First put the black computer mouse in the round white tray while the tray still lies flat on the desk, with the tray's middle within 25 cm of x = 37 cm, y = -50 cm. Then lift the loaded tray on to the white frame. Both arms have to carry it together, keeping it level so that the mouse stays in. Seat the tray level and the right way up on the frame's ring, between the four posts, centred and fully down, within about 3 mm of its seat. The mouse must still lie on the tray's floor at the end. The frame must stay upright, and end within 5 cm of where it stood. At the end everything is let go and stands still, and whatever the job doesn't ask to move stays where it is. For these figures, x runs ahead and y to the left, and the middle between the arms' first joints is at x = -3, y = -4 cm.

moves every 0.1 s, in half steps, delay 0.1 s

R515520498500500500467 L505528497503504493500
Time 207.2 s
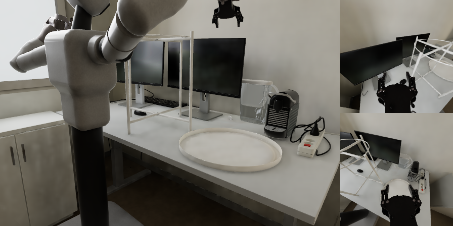C515 R556478483530557577593498464070e484481387 L400481635588527538540498408070e307519559

R531542497500500500467 L512558493507506484500
R537554496501500502478 L511578491506508482500
R524534497500500500494 L507552493503506489500
R523532495e514524501 L509550492501506490500
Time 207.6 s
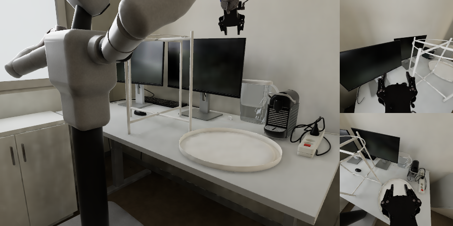C515 R561486482530557577594498465038e485484387 L402492634592516535536498407070e306524550

R530540496e517528501 L514560492506508487500
R534550498 L515578493505510485500
R521532496 L510550494503506489500
R522534494499502503500 L510550497501506490500
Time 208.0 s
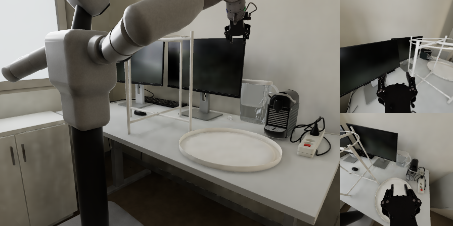C515 R566493482530557577594498465038e487487387 L405502633595507531531500405070e306528545

R528544492 L515558498506510487500
R534556491e510522501 L518576499505512485500
R522536494e510524501 L511550498502508492500
R518530496 L512550500501508495500
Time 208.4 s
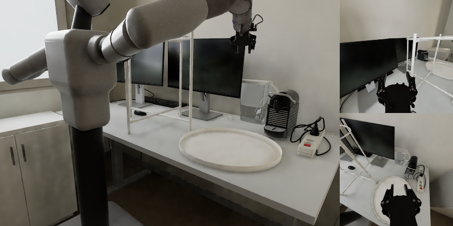C515 R572503480530558576593499464038e488489387 L408514632597497524524501403070e307531544

R525542492502502499500 L517556501506512491500
R531558486 L523574503505514490500
R518536491 L514548503503508493500
R519536489 L518548506501510497500
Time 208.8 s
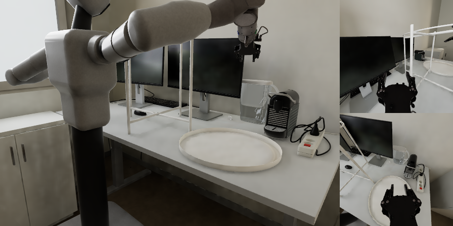C515 R577511478531557576593499463038e488490387 L411525632598491516517504402070e309533548

R523548488500502500500 L525554506505514497500
R527562483e505514501 L530570510506516499500
R514540489e505514501 L519544507504510500500
R514534489501504502500 L522542513504510502500
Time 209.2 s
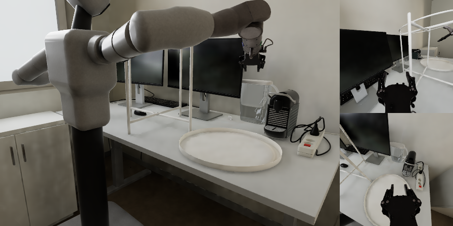C515 R581520476531557576593499462038e489491387 L415536633599489507508508401070e313534557

R521542485 L532550514507516503500
R524558481498504501500 L536562518506518506500e536490574
R516540488 L523538514505510504500e523488549
R513540487501504502500 L527536517503510510500
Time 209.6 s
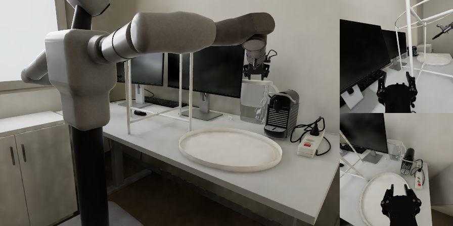C515 R584528473533557575592499460038e490492387 L421545635600491496498512401070e319534568

R517548482 L539546518506514513500
R519564477499506503500 L547552523508516516500
R512540486 L529526517505510509500
R511540487498504501500 L532522518505506511500
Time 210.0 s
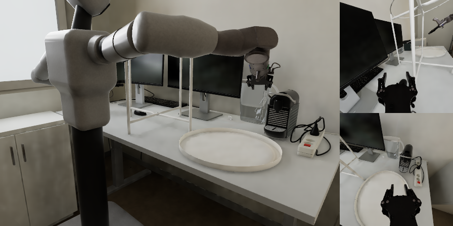C515 R588537470535557574590500457038e490492388 L428554638599500487487515402070e326535576

R517550482500506500500 L543542516505506520500e538500535
R517566478501508502500 L553544517505508520500e547502539
R518568475500510500500 L549544515506508522500
R518570475498512501500 L547544511507508524500
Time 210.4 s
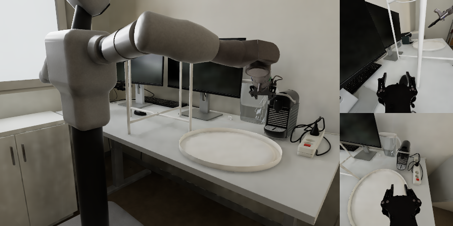C515 R592548466540556573588499453038e492493389 L437564641597517482479516404070e334536582

R515562479499510503500 L542536507506506522500
R514562477501508502500 L536532501504506521500
R518566475502512499500 L532536499505506523500
R513564476500512500500 L527534498505506520500
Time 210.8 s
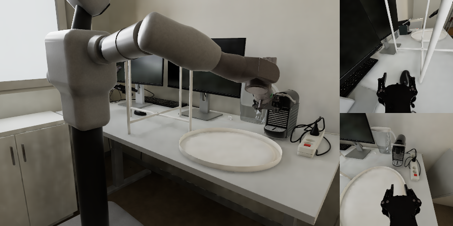C515 R595558463545555571585499447038e494494390 L443572642592532479473516405070e340536586

R510564478499510503500 L522534494504508521500e522484521
R515568475501512502500 L518538491503510524500e523482523
R514564477500512500500 L514534492505510523500
R512566477500512500500 L511530487504510521500
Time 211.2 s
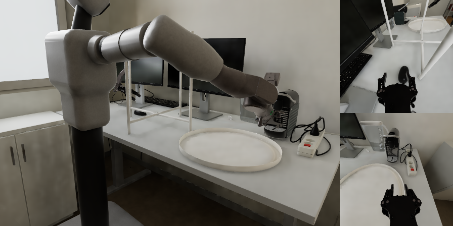C515 R598572457552554566579500439038e497496392 L447581640583549474464513408070e346534591

R512564477500514500500 L507532484504512521500
R509562476499512503500 L507530484503512520500
R504538488499506503500 L506516491502506511500
R506530487500506500500 L502512492500504507500e506484510
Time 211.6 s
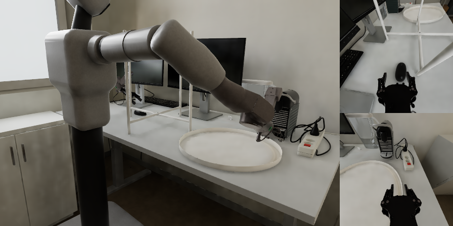C515 R601582454556554562574500433038e501498395 L449587637574560470456510411070e350533593

R509528488502508499500 L498516492501506509500e507480512
R503534486498506501500 L494516494502508511500
R504526491498504501500 L497512495501506509500
R504520491500504500500 L501508495501504506500
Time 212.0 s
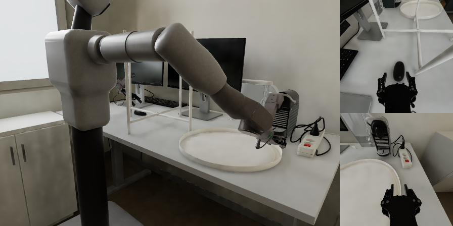C515 R602587452559553561571500430038e503499397 L448589636569564467452507413070e351531594

R502516492500504500500 L501508495500502504500
R502516492 L500506496500502504500
R503514493499504498500 L499506494500504504500e503482510
R501512495 L501506495500504504500e505480511
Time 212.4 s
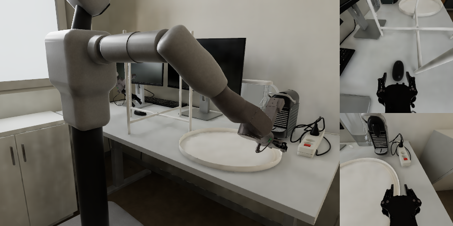C515 R603590450561553559569500428038e504500398 L448591634567566465450506414070e352530595

R501514497 L496508500501504506500
R501510497501502502500 L498504501
R501506497
hold
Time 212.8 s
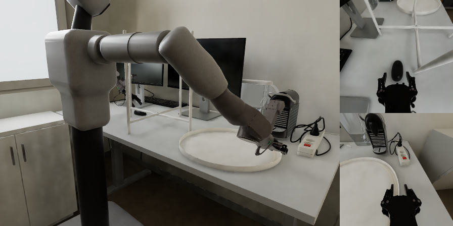C515 R603591450562553558568500427038e505501399 L448592634564568465448505414070e353528596

hold
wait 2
L506516494498500504500
L513532487496502505500
R507518503 L515536486496502505500
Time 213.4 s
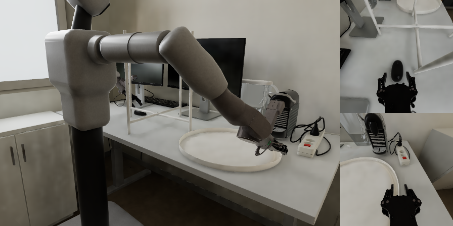C515 R603592450562553558568500427038e506502399 L449595633563569464448503415070e355529596

R511532507 L511528491
R509534511 L509518495498500501500
R507528507 L507516496e510492505
R505516504 L504512495e507488507
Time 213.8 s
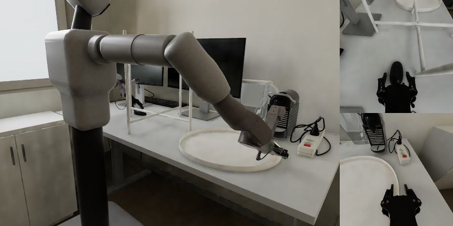C515 R605597451562553558568501427038e509504403 L452599631562568462447501415070e358531596

R503514505 L502512499
R505512504 L503512501
R503514505 L506512499
R502510503 L505512497
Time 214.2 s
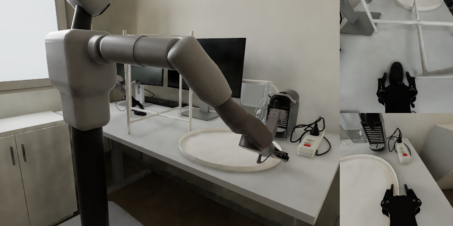C515 R606600452562553558568500427038e511506405 L452601631562569462447501415070e360530597

R502510503 L505512497
R503510505 L503512498
R502508503 L503510498e506492506
R500504504 L501508497e504488507
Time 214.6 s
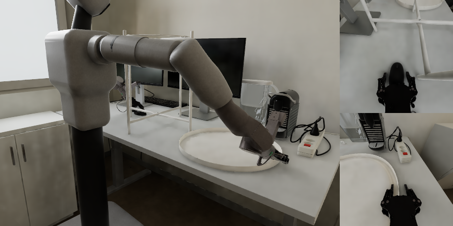C515 R607602452562553558568501427038e512508406 L453603630562569462447501415070e361530597

R501502502 L497506502
R501500502499500498463 L498502504501500502460
R500500500499500498463 L501500502500500500460
R499500503500498500475 L502498499498500501460
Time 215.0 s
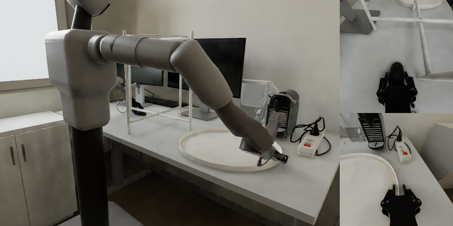C515 R607603453562553557568500427006e512508407 L453604630561569462447501415059e361529597

R498498501500500500495 L500500500498498501460
L501500502500498500460
hold
hold
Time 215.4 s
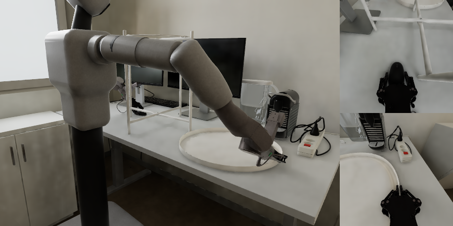C515 R607603453562554557568500427003e512508407 L453604630561569462447500415059e360529597

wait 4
R498500497 L476486507503500493490
R495500491 L450472514504498488490
R493500488 L434466522506496487490
R495500491 L459478513504496491490
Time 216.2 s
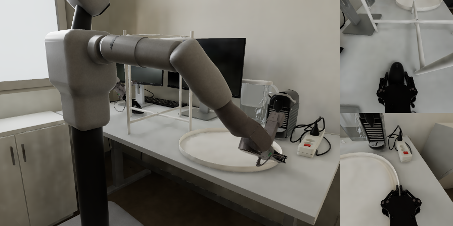C515 R606603452562554557568500427003e511507406 L445599633566566465449506414059e353527596

R490500487 L456488501501498495490
R483498480 L443490490500500493490
R480500475 L424492495500498493490
R487500482 L450496495
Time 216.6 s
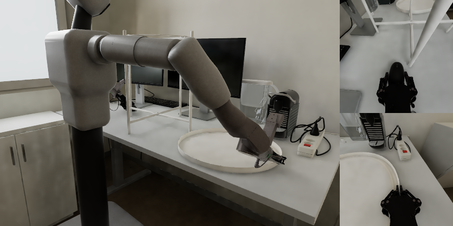C515 R604603449562554557568500426003e510506405 L436597632570563466450509414059e344524594

R484500482 L455496480500500496490
R479500478 L450490465499502494490
R475500471 L432496462498502497490
R481500481 L457498475
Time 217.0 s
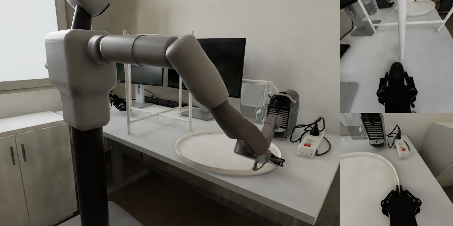C515 R600603445562554557568500426003e509505403 L426595628572560466451510414059e335520591

R481500481 L469500460496504498490
R478500479 L475494440496506493490
R476500472 L466496429495508496490
R484500482 L475498452496506498490
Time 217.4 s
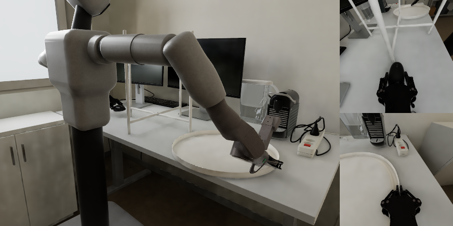C515 R596603439562554557568500426003e507503401 L418594617573556462448510415059e328514588

R481500481 L487496452496506498490
R477500477 L492494437495508496490
R475500471 L488494423493510497490
R484500482 L492496449496506498490
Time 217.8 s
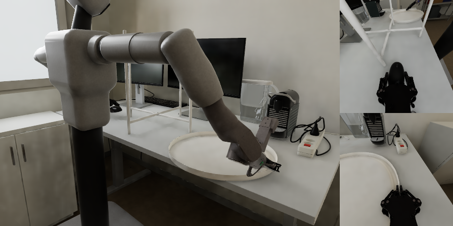C515 R593603436562554557568500426003e506502399 L416593607573554457445509417059e325510586

R484500482 L497496448496506498490
R479500478 L501494436496508498490
R473500472 L499494421493510497490
R480500479 L500496446496506498490
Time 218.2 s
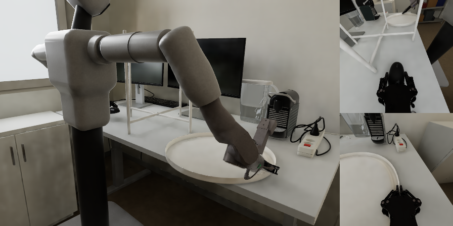C515 R589603431562554557568500426003e505500398 L416592594571550452441507420059e322506585

R481500481 L501498448496506498490
R479500478 L505494436496506498490
R475500471 L506494421495508496490
R483500480 L504496446496506498490
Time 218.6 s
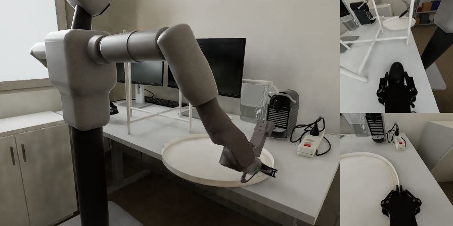C515 R586603427562554557568500426003e504499397 L417591584571548448438507422059e321504584

R481500481 L505498447496506498490
R477500477 L509498438496508498490
R472500470 L509498422495508499490
R483500480 L508498448496504498490
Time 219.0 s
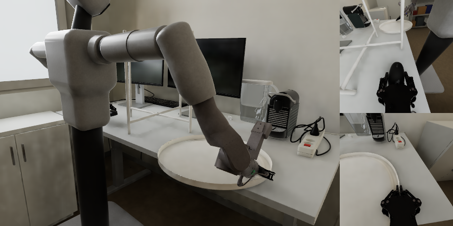C515 R581603422562554557568500426003e503498397 L419591570569546444434506425059e321503583

R484500482 L507498446496506498490
R482500478 L514500438498506497490
R477500474 L516500422496508498490
R484500482 L509500445496504498490
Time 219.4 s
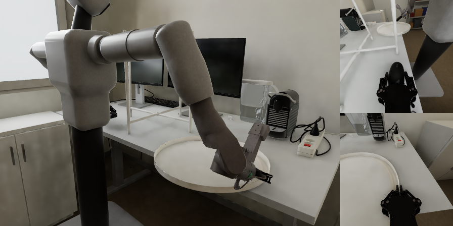C515 R578603418562553557568500426003e503498396 L421591558567544440432506427059e321503584

R490500487 L512500446496504498490
R491500489 L514504435
R490500487 L519502423496506498490
R492500491 L512500446495504499490
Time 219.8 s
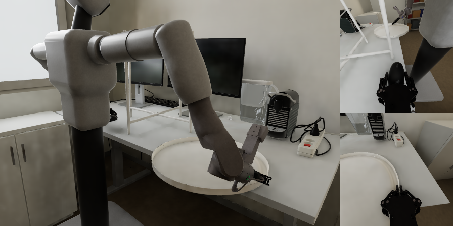C515 R577603416562553557568500426003e503497396 L423591549566543439430505428059e322506584

R495500496 L515502448
L521506438499502498490
L523504423496504498490
L514502447e499534491
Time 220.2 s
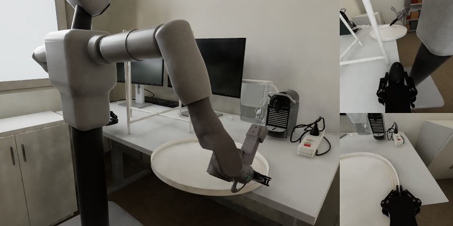C515 R576603416562553557568500426003e503497396 L427593536566542437429505429058e323511584

L518502449e497540488
L526506439
L532502426
L524498450498502497490
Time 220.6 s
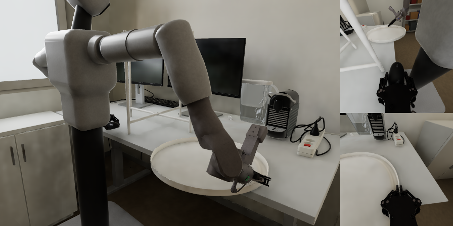C515 R576603416562554557568500426003e502497396 L432594525565542437429505430058e324519583

L526498454
L536502448
L544494433
L530492453
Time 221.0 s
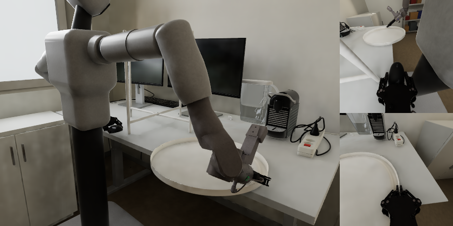C515 R576603415562554557568500427003e502497396 L437595516565542437429505430058e326527581

L535490458
L545492454
L554484443e529570471
L537486461e519550474
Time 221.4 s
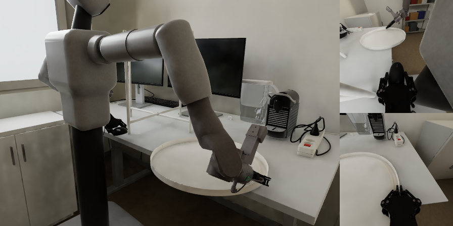C515 R576603415562554557568500427003e502497396 L445594507565542436429505430058e331538579

L539486464
L550488460498502501490
L560482452
L541486468
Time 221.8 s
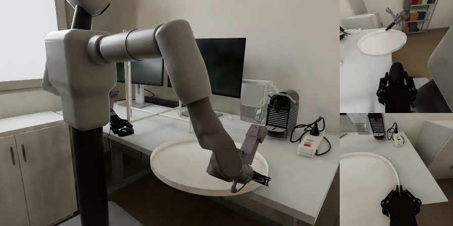C515 R576603415562554557568500427003e502497396 L454592499565541436428504430058e337548574

L542488470502500499490
L554492465
L565482456500498500490e558554457
L543488471e539538467
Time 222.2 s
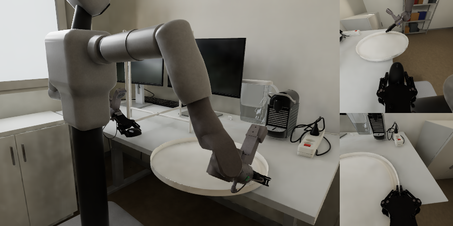C515 R576603415562554557568500427003e502497396 L464591492565542437429504430058e346557569

L543490471500496500490
L555498467505496504490
L566492458504496502490
L546490472
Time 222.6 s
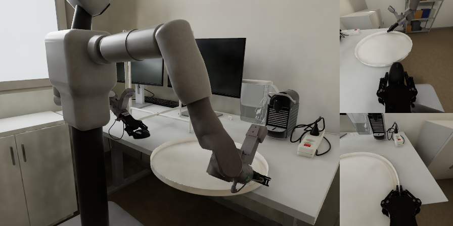C515 R576603415562554557568500427003e502497396 L474590486565545439431503428058e356564562

L545500475502494503490
L558506472506492506490
L569500463506492506490
L547500474504494502490
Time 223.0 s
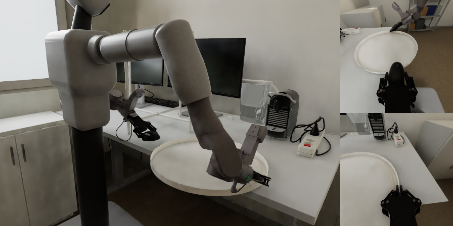C515 R576603415562554557568500427003e502497396 L484591481566549444434503425058e368569555

L548504478502494503490e545510459
Re505502504 L530508488502496503490e533504477
Re505502504 L515498493e521498504
L530506491503496505490
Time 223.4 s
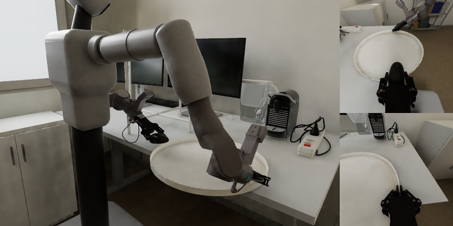C515 R576603415562554557568500427003e503497396 L491591477567552447437502422058e377571549

Re501504502 L530506491505496504490e537498492
L542504481504496502490
L535508488504496502490
L544510487503494505490
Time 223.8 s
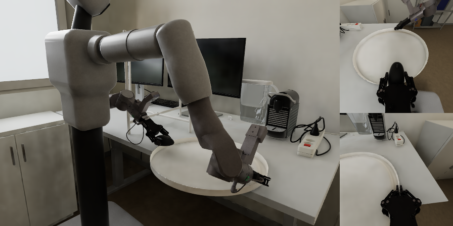C515 R576603415562554557568500427003e503497397 L498593474567555451440502420058e385570546

L549514491502494508490
L550512493502496508490
L540510497503496505490
L532508495502496503490
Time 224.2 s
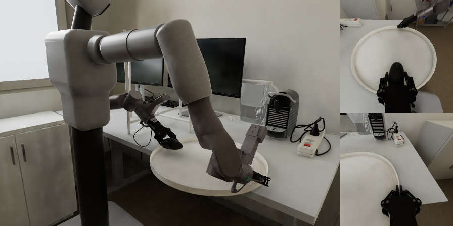C515 R576603415562554557568500427003e503497397 L506596473566560454442501419058e392569542

L526506496502496503490e533488501
L518502499e525490510
L510504501
L503508498
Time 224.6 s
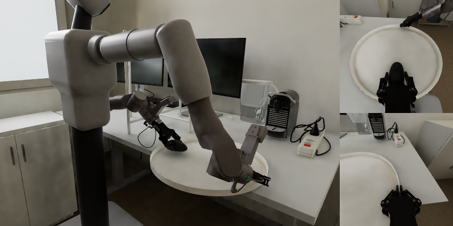C515 R576603415562554557568500427003e503497397 L510598473565562456444500417058e397568541

L503510498
L503510498
L502510499
L501510497e508496514
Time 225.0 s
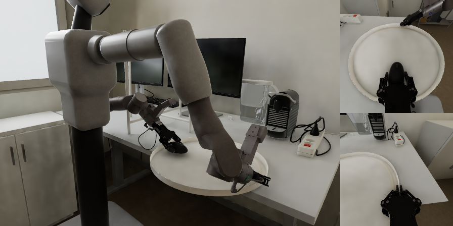C515 R576603415562554557568500427003e503497397 L510600473565562456444500417058e397568541

L501510497e509494515
R500500500502500499527 L504506502502502499514
R500500500502500499527 L504500502500500500512
R496504498498498501521 L501500502500500500510
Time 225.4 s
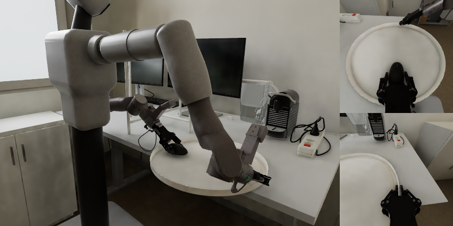C515 R576602415563552558568500426024e503497397 L510601472565562456444500417067e398567543

R497504499499498503505
hold
hold
hold
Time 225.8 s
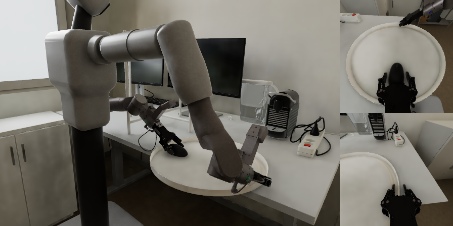C515 R576603415562553558568500427029e503497397 L510601472565562456444500417069e398567543

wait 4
R501490502500500500509 L495470503
R504480502502498499509 L490440506
R505478501502498499506 L494440506
R507482503502498499500 L471464502501508486500
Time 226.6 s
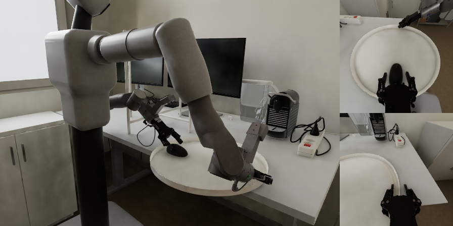C515 R576601416561553559569501428037e502496396 L509595473565562455443500418069e397567544

R510480508503496498500 L442484498502516476500
R509486506503496498500 L447498495502514485500
R512488504503496498500 L454500490502518485488e476492552
R512490509505492497500 L452492487503524477488e473484563
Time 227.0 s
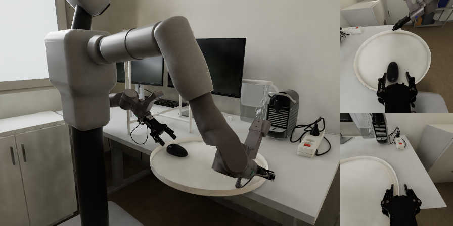C515 R578597417560551562571502430037e502496396 L500590472568552448436509424065e390567554

R514492512505492497500 L447504490506526475492
R516494514503492498500 L451506488506526475500
R515494517503492498500 L456510485507526477500
R517496516503492498500 L463512485509526476500
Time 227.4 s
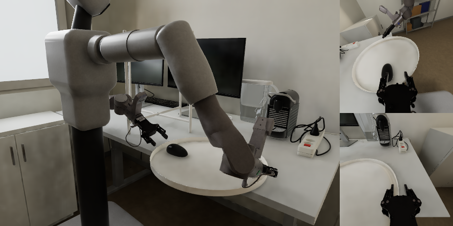C515 R580596420557548567575503434037e504498397 L492590470567542439427523436058e386564563

R515498517503492498500 L469516484510524475500
R516500518503490498500 L473522486512522474500
R515500521502490499500 L477522486514520473500
R515500524500492500500 L483524487517518473500
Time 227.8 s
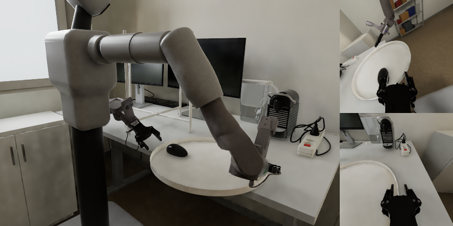C515 R584595424553545572580503440037e506502400 L485593466563533430424545453058e386561569

R514498527502492499500 L488524488517516473500
R515498528501490497500 L493522488517516471500
R514500527499492498500 L495520491518514472500
R512500528497492499500 L496520493518512472500e507500496
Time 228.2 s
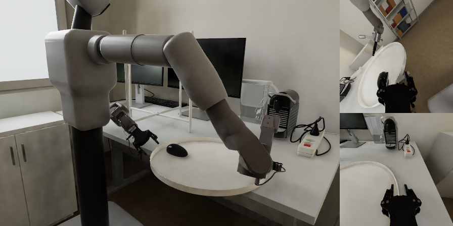C515 R586595428549545575583503444037e508504401 L484596464561530427430563467058e388560570

R512498528497492499500 L498518497520510471500e504502495
R513496529499494498500 L497520499520508471500
R512496528497494499500 L497514499520508471500
R509498527497494499500 L499514503519506477500
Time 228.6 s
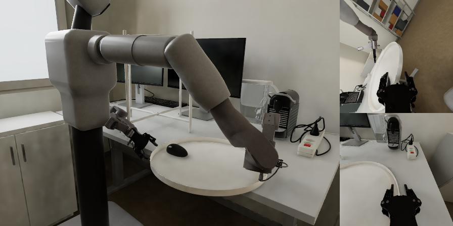C515 R588595434545547576586501449037e508505402 L483599463562527427444581482058e389559570

R509496518 L500508504511504484500
R503498510 L501508509515502482500
L501508509517502478500
L500508507513502483500
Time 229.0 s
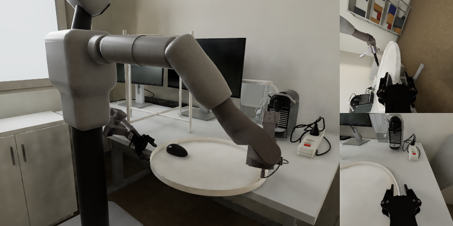C515 R589595437543547577587500451037e509505403 L483601465565525428458591495058e391558571

L501508509511502487500
L500506512512500486500
L501506513514500484500
L499504510511500487500
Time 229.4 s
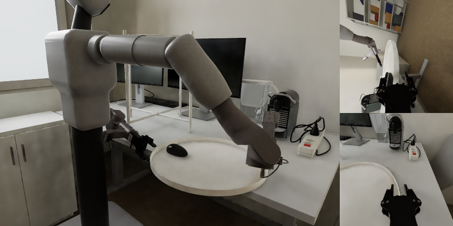C515 R589595437543547577587501451037e509505403 L483602467567525430467594502058e391558572

L501502506505500492500e493502500
hold
hold
hold
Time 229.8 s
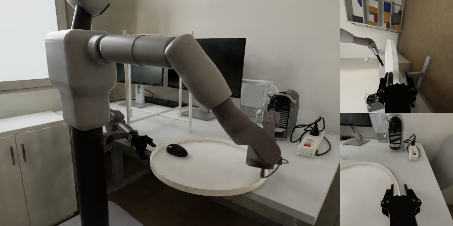C515 R589595437543547577587501451037e509506403 L484602468568524430472596505058e391557572

hold
R501514502499498498495 L508500498503500498493
R503524505499498498495 L514500496504500495493
R500530507 L516498495503500493495
R499524505 L515498498501500495500
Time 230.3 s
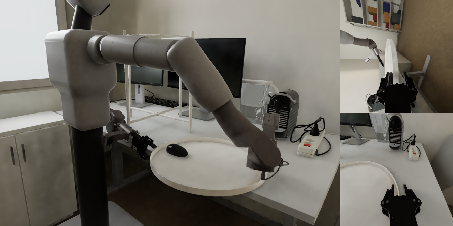C515 R590598438544546577587500451033e510508405 L485603467568524431474596507051e392558571

R499520503 L513498499
R498518501 L511498498
R498516501 L511498498
R498516501 L511498498
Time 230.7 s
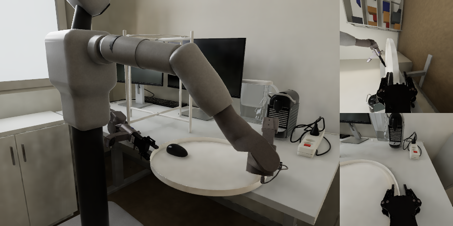C515 R590600439544546577587500451033e511511407 L487603467568523431475596508051e393558570

R498512501 L508498498
R498510501 L508498498
R500508500 L508498498
R498506501498500501468 L506496499499500498460
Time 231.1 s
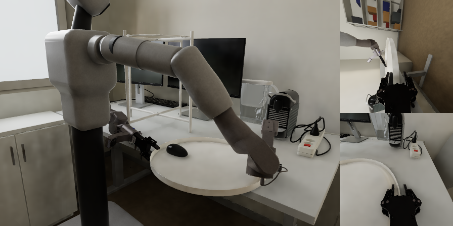C515 R590602439543547577587500451033e512512408 L488604467568523431475596508051e394558570

R498504501498500501468 L502496499499500498460
R500500500500500500480 L502496499500500500462
R502500499500500500493 L502498499500500500478
R502500499500500500493 L502498499500500500478
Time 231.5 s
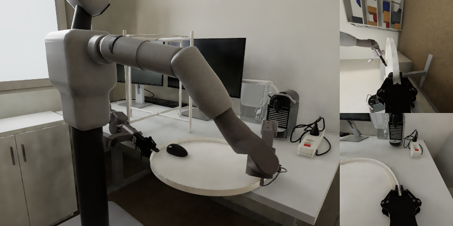C515 R590603439543548577587500451008e512513408 L489604467568523431475597508023e394558569

R502500499500500500493 L500496500499500498478
L500498500
L502498499
hold
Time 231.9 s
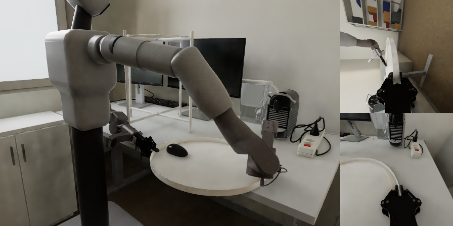C515 R590603439543548577587500452008e512513408 L489604467568523431475597508023e394558569

hold
R519464519500492500493 L510464489498498501490
R537428541500484500493 L521428480497496502490
R547420558504484495494 L528420488496494498490
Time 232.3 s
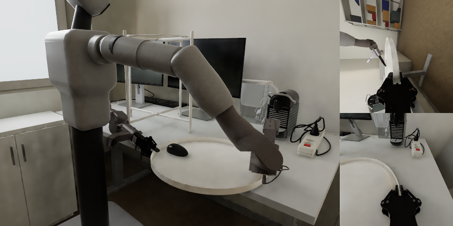C515 R592599442537550578590501457007e512512408 L490600466569526432472596508022e395558570

R546434563506490494494 L531430500496492493490
R539450563505490497494 L525442506497492495490
R527462544505492497494 L517456501498496497490
R526464547502494496494 L518454506498494497490e493504497
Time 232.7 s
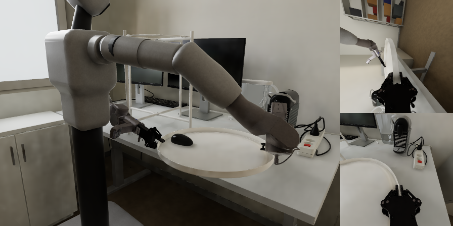C515 R598590451533549581593501462007e514510410 L495592468573525436473596506022e396557570

R529462555502492499494 L522452513498490497490e492506498
R536452567505492497494 L529446520497488495490
R525466545502494496494 L518460510498494497490
R528452553503494498493 L523444519500490496490
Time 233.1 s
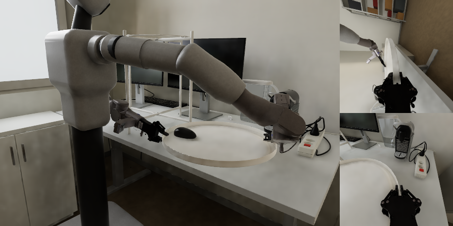C515 R603584461528548583595501467008e517510414 L499586471578525442473596504022e395557571

R537434571503492498493 L531426532500482496490
R542406580504492495493 L537402545501480495490
R535396572504496495493 L532392544502482496490
R528382553505500497493 L525378541503486493490
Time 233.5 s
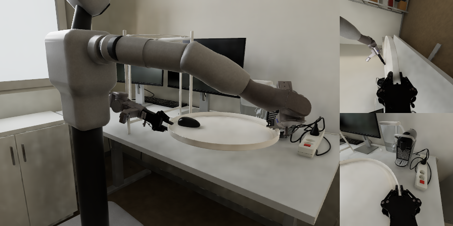C515 R609574472525550583596501471008e518508417 L504575478584526452471596503022e396555572

R521376541505500497493 L517374536503488493490
R514370527507504496493 L513370532503490493490e521476515
R509370518506506494493 L508368528503492493490e526474512
R502366508506506494493 L503366524502492492490
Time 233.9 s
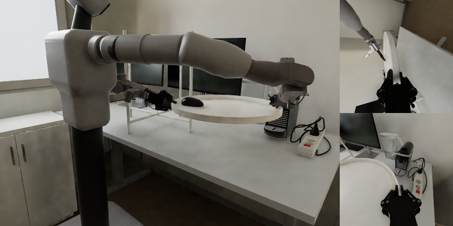C515 R612553478526550582595501469008e516502413 L507554486588528461471596503022e400550576

R499364505507506496493 L500364523504494491490
R496364498507508496493 L498364520505496492490
R493366493506510494493 L498364520505496492490
R490366487506510494493 L496364516504496491490
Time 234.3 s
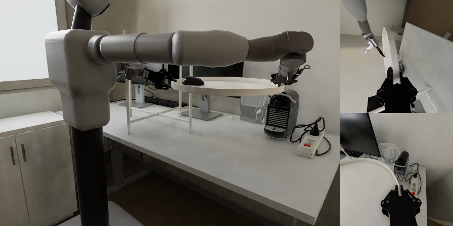C515 R611528477532550580593501462008e511500405 L507529492590529467471595505022e409540580

R488368484506508494493 L493364516504496491490
R484370482504508495493 L492364514504498491490
R484372477504510495493 L492366514504498491490
R475376471504510495493 L486370508501500490490
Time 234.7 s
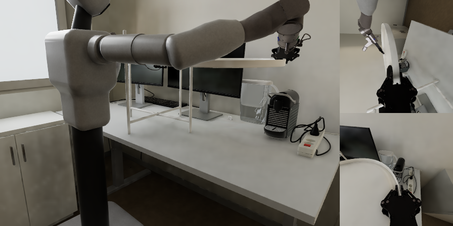C515 R608505472538550578590501455008e509500402 L505507495590529469471596507022e416527582

R468380466504510495493 L479374504501506490490
R467404476504510495493 L477398509500510493490e502438522
R468426486504508495493 L479418515499510494490e485450530
R469440495502504496492 L480432521499508494490
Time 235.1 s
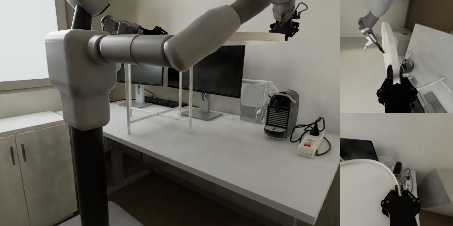C515 R602488467544549575586502449009e508500401 L501490496588529463472596508022e419517584

R471438499501504495492 L481434523499510494490
R473438505 L481434523499508494490
R473438509500502496492 L481434523499504494490e481454523
R479440520 L484434524e479442527
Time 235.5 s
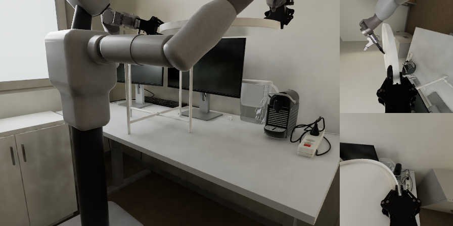C515 R597479467546548574584501446009e508499402 L497481499586528457473596509022e416513588

R484440528 L487436529501496495490
R492450540501496497492 L492444533501494495490
R496458547501494497492 L496452535501492495490
R502468553501494497492 L500460538500492496490e474466518
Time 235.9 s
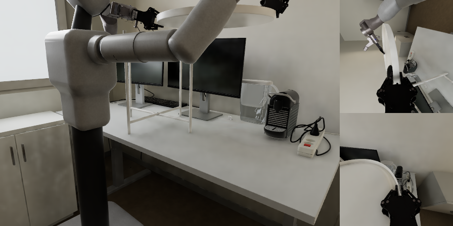C515 R595469474546548575585501447009e511494406 L494471505587527459474596509022e412504592

R503476555501494497492 L502466538500492496490e470466520
R505478562499492498492 L504470545501492495490
R508480570499492498492e524476544 L504472549500492496490
R507480577499492498492e524476546 L504470553501492497490
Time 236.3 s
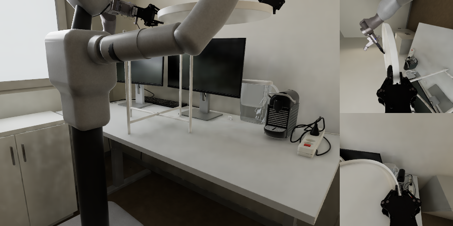C515 R596465484543547577587501451009e514490411 L495468512589527463474596508022e408500595

R503490552 L503478536501494497490e475480513
R501492548500494500492 L502480534500494496490e469482514
R502488564502492499492 L500482542500494496490
R503486578501492497492 L501478551500494496490
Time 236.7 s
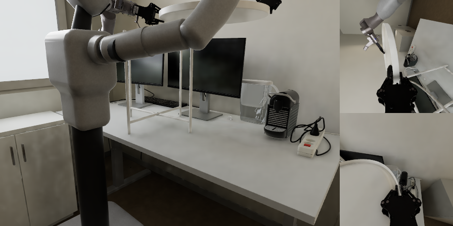C515 R598464495540548578589501454009e518486418 L495466519590527466473596507022e403499597

R500490549499494498492 L500480535
R495492550499494498492 L496482535
R493492565501494497492 L493484546e462498514
R492492580501492497492 L492482556498496497490e454498516
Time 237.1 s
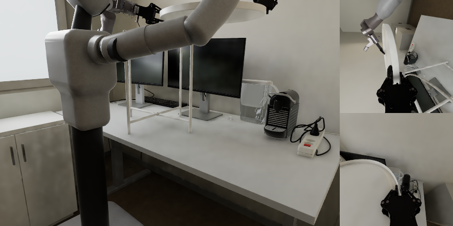C515 R598463506538548580590501457009e520483424 L495465527590527467473596506022e398500599

R493492551499494498492e502480522 L494484536
R488492549499494498492e501482518 L490484537
R481490561 L482484548
R479494576501494497492 L478486560498502497490
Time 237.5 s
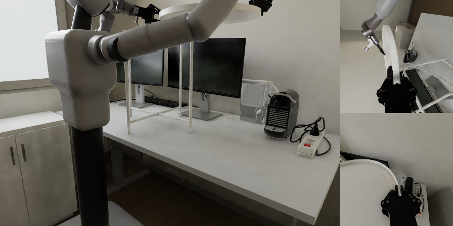C515 R597462518535548580591501460009e521481430 L493465535591527468473596505023e391501602

R484498550 L485488537
R479498546 L482488539
R470494558502496499492 L473488547498504497490e449508508
R463496574501494497492 L465490559e437512508
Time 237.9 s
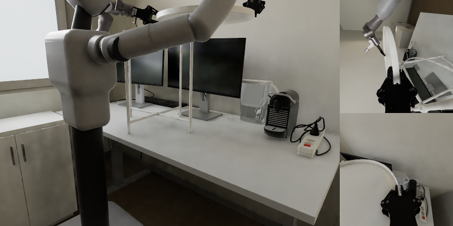C515 R593463529534548581592501461009e523481435 L489465544590527466473596505023e384505603

R477498547e500490512 L480490540
R470498544e498490508 L474490537498502497490
R460494550501496497492 L463490543498506497490
R452492564500494496492 L455490558498506497490
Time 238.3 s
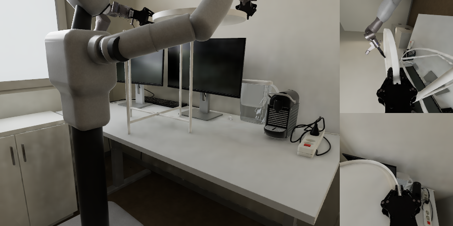C515 R588463539532548582593501462009e523480438 L484465552589527463473596504023e374507604

R468496543 L474490537
R464496541 L470488535498502497490e454496498
R452494548 L456488539498504497490e441496496
R443492560501494497492e500492519 L447488551498502497490
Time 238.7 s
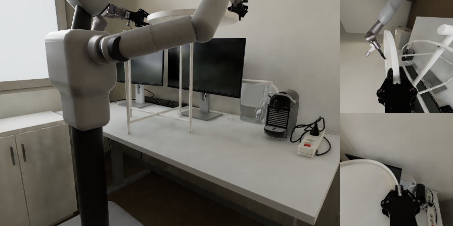C515 R580464549532548582593501463009e524481442 L475465562588526460473596504023e364509603

R461494540e496484505 L466488532
R460488534 L465486526
R445484541 L449484528
R433484552502494496493 L439484537e434488484
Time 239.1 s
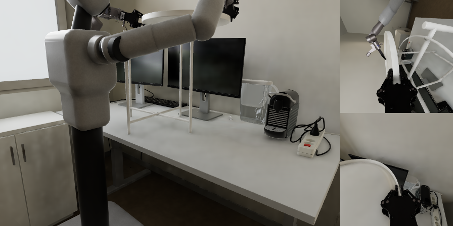C515 R573464556531549582593501464009e524480445 L468465567588526459473596503023e356509602

R456488536502494499492e495482503 L462488523e451486488
R456492532502494499492e492476498 L461490517501496497490
R445490536502494496493 L447492516501496497490
R432488546502490496493 L434492519501494497490
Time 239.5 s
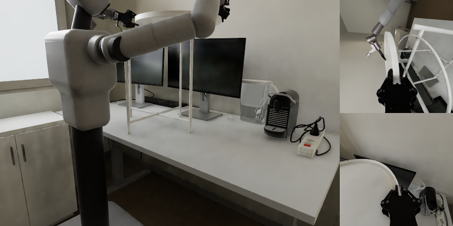C515 R564464563528549583594501467009e524478447 L459464572588526460473596503023e345508598

R456492532502494496493 L460492511
R457496529503494498493e493480500 L461498505501494497490
R443502537502490499493e493476500 L448504503501492497490
R438502540502490496493 L440506506501492497490
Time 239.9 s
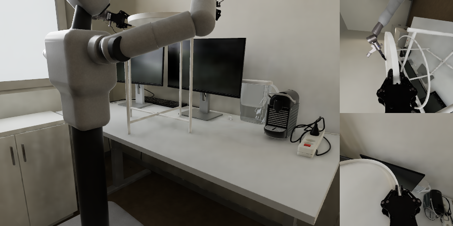C515 R553465571524549584596501472008e523476449 L447465575590525464473596501023e329503589

R457498529502492496493 L462504507502494499490
R465504524501492497493 L470506504500494500490
R465504524502494499493e494482501 L471508502502494499490
R466502525502494499493e493480500 L472508503502494499490
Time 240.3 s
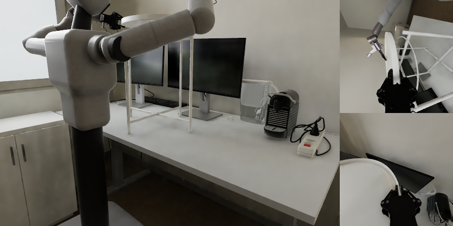C515 R546468576520548585597501476008e523475450 L440467575591525467473596501023e314492575

R473498517502494496493 L479504501
R476494515503494498493 L481500500499496498490
R478494514 L485498498
R481492511 L487498498e492510491
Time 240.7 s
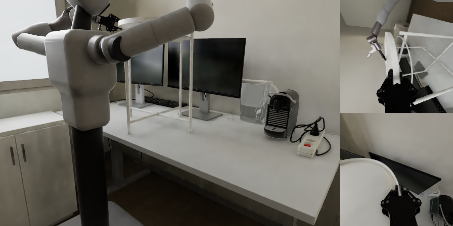C515 R542469578519549585598500478008e522473451 L437469575592525469473596500023e309488567

R483492510e492482495 L490496499e495516496
R484492512503496498493e492480495 L490496499
R485488509502496496493 L489494497501498497490
R483488510 L489494497
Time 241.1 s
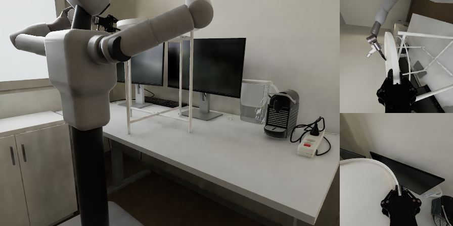C515 R540470580518549585598501479008e521471451 L435470576592526470473596499023e308489565

R486488508 L493492497e496512498
R491488505 L498492497e501514506
R493488504 L500492496
R493488504 L498492497
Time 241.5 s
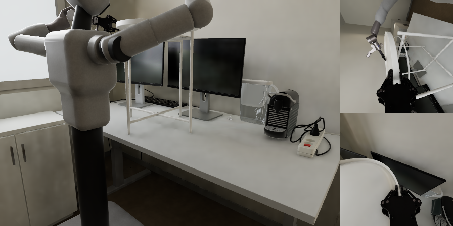C515 R539470580518549585598500480008e521471451 L434470576592526471473596499023e307490563

R493488504 L498492497
R493488504 L498492497
R495490503 L501492497
R494494501 L501494497
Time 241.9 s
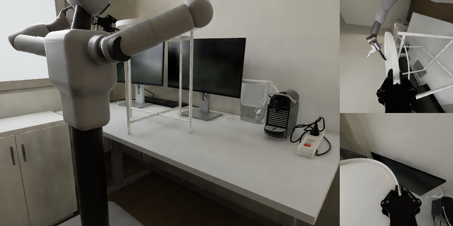C515 R539470580518548586598500480008e521471451 L434470576592526471473596500023e307490563

R494494501 L499496498
R494494501 L499496498
R494494501 L499496498
R494502501 L499502498
R492512502 L497510499
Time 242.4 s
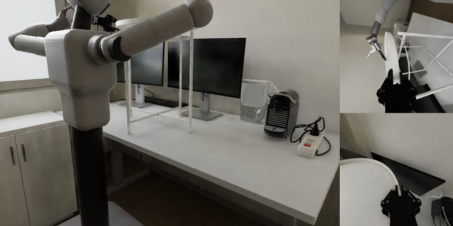C515 R539469580518548586598500480008e521471451 L434470576592525471473596500023e307490563

R492518502 L497516502
R492520502 L497516502
R494520501 L498516501e497516499
R496522500 L500518500e498518501
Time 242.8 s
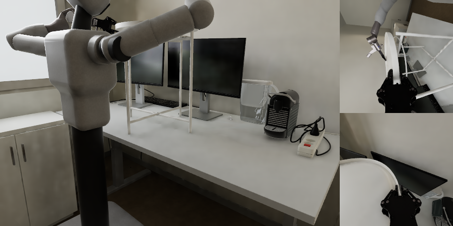C515 R538473581518548586598499480008e522472450 L433473576592525471474597500023e306490561

R496514500 L500510500
R496514500e498494492 L500510500
R497516502e498496489 L500514500
R496512500 L500510500
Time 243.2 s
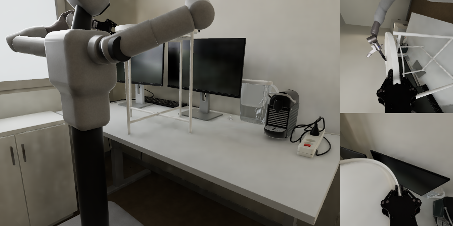C515 R539476581518548586598500480008e522472449 L433477576592525471474596500023e306492561

R496510500 L500510500e499514503
R496512500 L500512500e499518503
R496512500 L502508499
R496512500 L500508500
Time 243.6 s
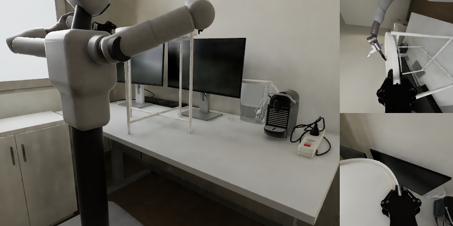C515 R538478581518548586598500480008e522473448 L433478576592525471474597500023e305494561

R496512500 L500510500
R496510500 L500508500
R496508500 L500506500
R497508502 L501506502e500514504
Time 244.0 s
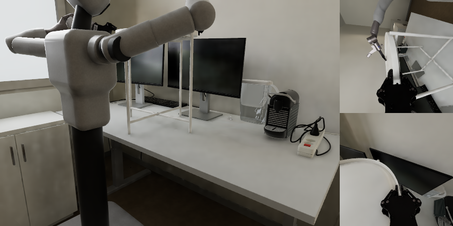C515 R538479581518548586598500480008e522473448 L433480576592525471474597500023e305494560

R497510502 L501506502e501516506
R496510500 L502506499
R496508500 L502504499
R496506500 L500504500
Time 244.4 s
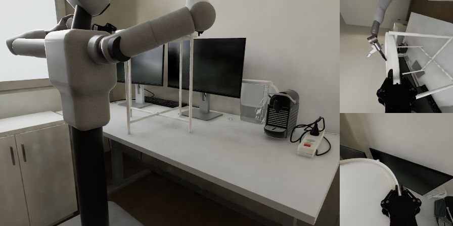C515 R538480581518547586598500480008e522474447 L433480576592524471474597500023e305496561

R496506500 L500504500
R496506500 L500504500
R496506500 L500504500
R496506500 L500504500
R496506500 L500504500
R496506500 L500504500
R496506500500498500519 L500504500498500501522
R496506500500498500519 L500504500498500501522
R497506499498498501515 L501506502501500502518
R506508499 L501510502
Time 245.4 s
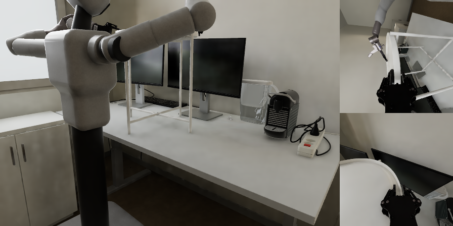C515 R537479581516546587598500481024e522474447 L433480575593523471475597499041e305496561

R506506499 L500508500
R503506498 L498506501
R502504499 L499504503
R500478493 L477500505
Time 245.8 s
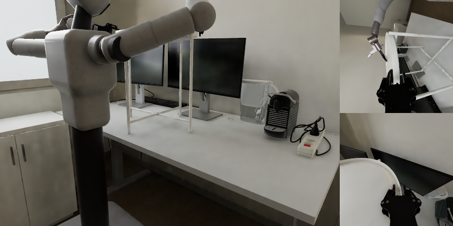C515 R537480581517547587598500481026e522474447 L433481575592524471474597500043e305496560

R498458489 L461498505
R498448492 L464496510
R500460488 L469496510
R502472485 L470496509
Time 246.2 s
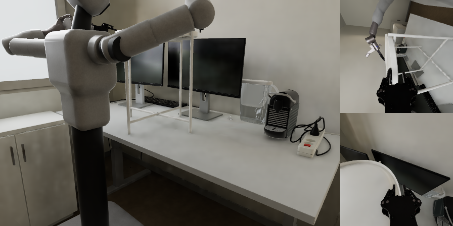C515 R537474579517548586598500481026e521472447 L426480576592525470474597500043e303496555

R505474485 L472498508e494520487
R506478487 L478498506e497526495
R504482488 L484494505
R504484491 L486496504
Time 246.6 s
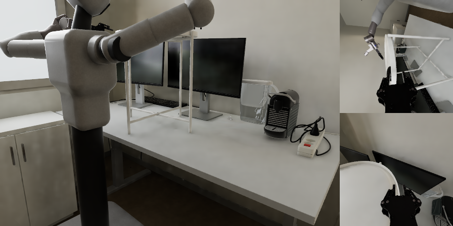C515 R538471577516548586598500481026e521471446 L422480577592525470474597500043e302499553

R502484492e492484491 L486498504
R505486492e491482489 L488498503e500520500
R505486492 L488498503e501524502
R503486493 L489494502
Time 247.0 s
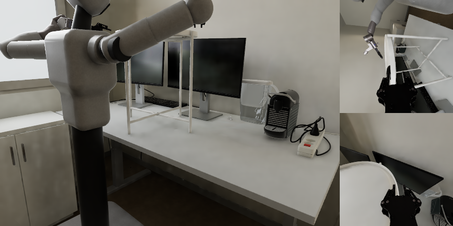C515 R539469575517548586598500481026e520469445 L419480577592525471474596500043e302500552

R501490495 L495496503
R501494497
R502496499
hold
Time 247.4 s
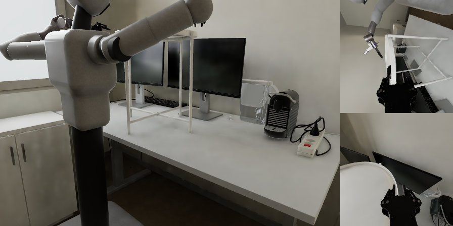C515 R539468575517548586598500481026e520468444 L418480577592525471474597500043e302502552

hold
hold
hold
hold
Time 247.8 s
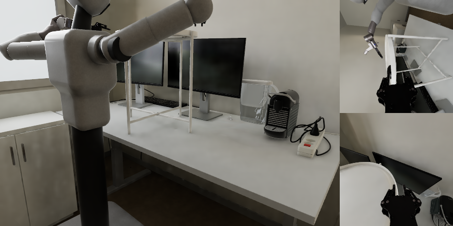C515 R539468575517547586598500481026e520468444 L418480578592525471474597500043e302502552

hold
hold
hold
hold
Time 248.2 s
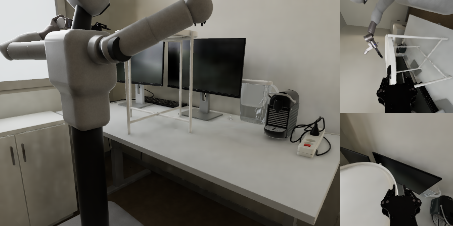C515 R539467575517547587598500481026e520468444 L418480578592525471474597500043e302502552

hold
hold
hold
hold
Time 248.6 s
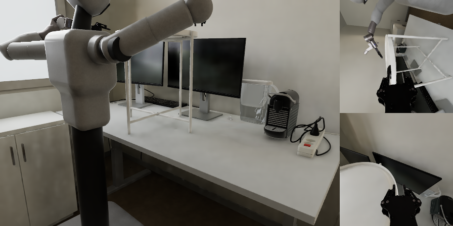C515 R539467575517547587598500481026e520468444 L418480578592525471474597500043e302502552

done
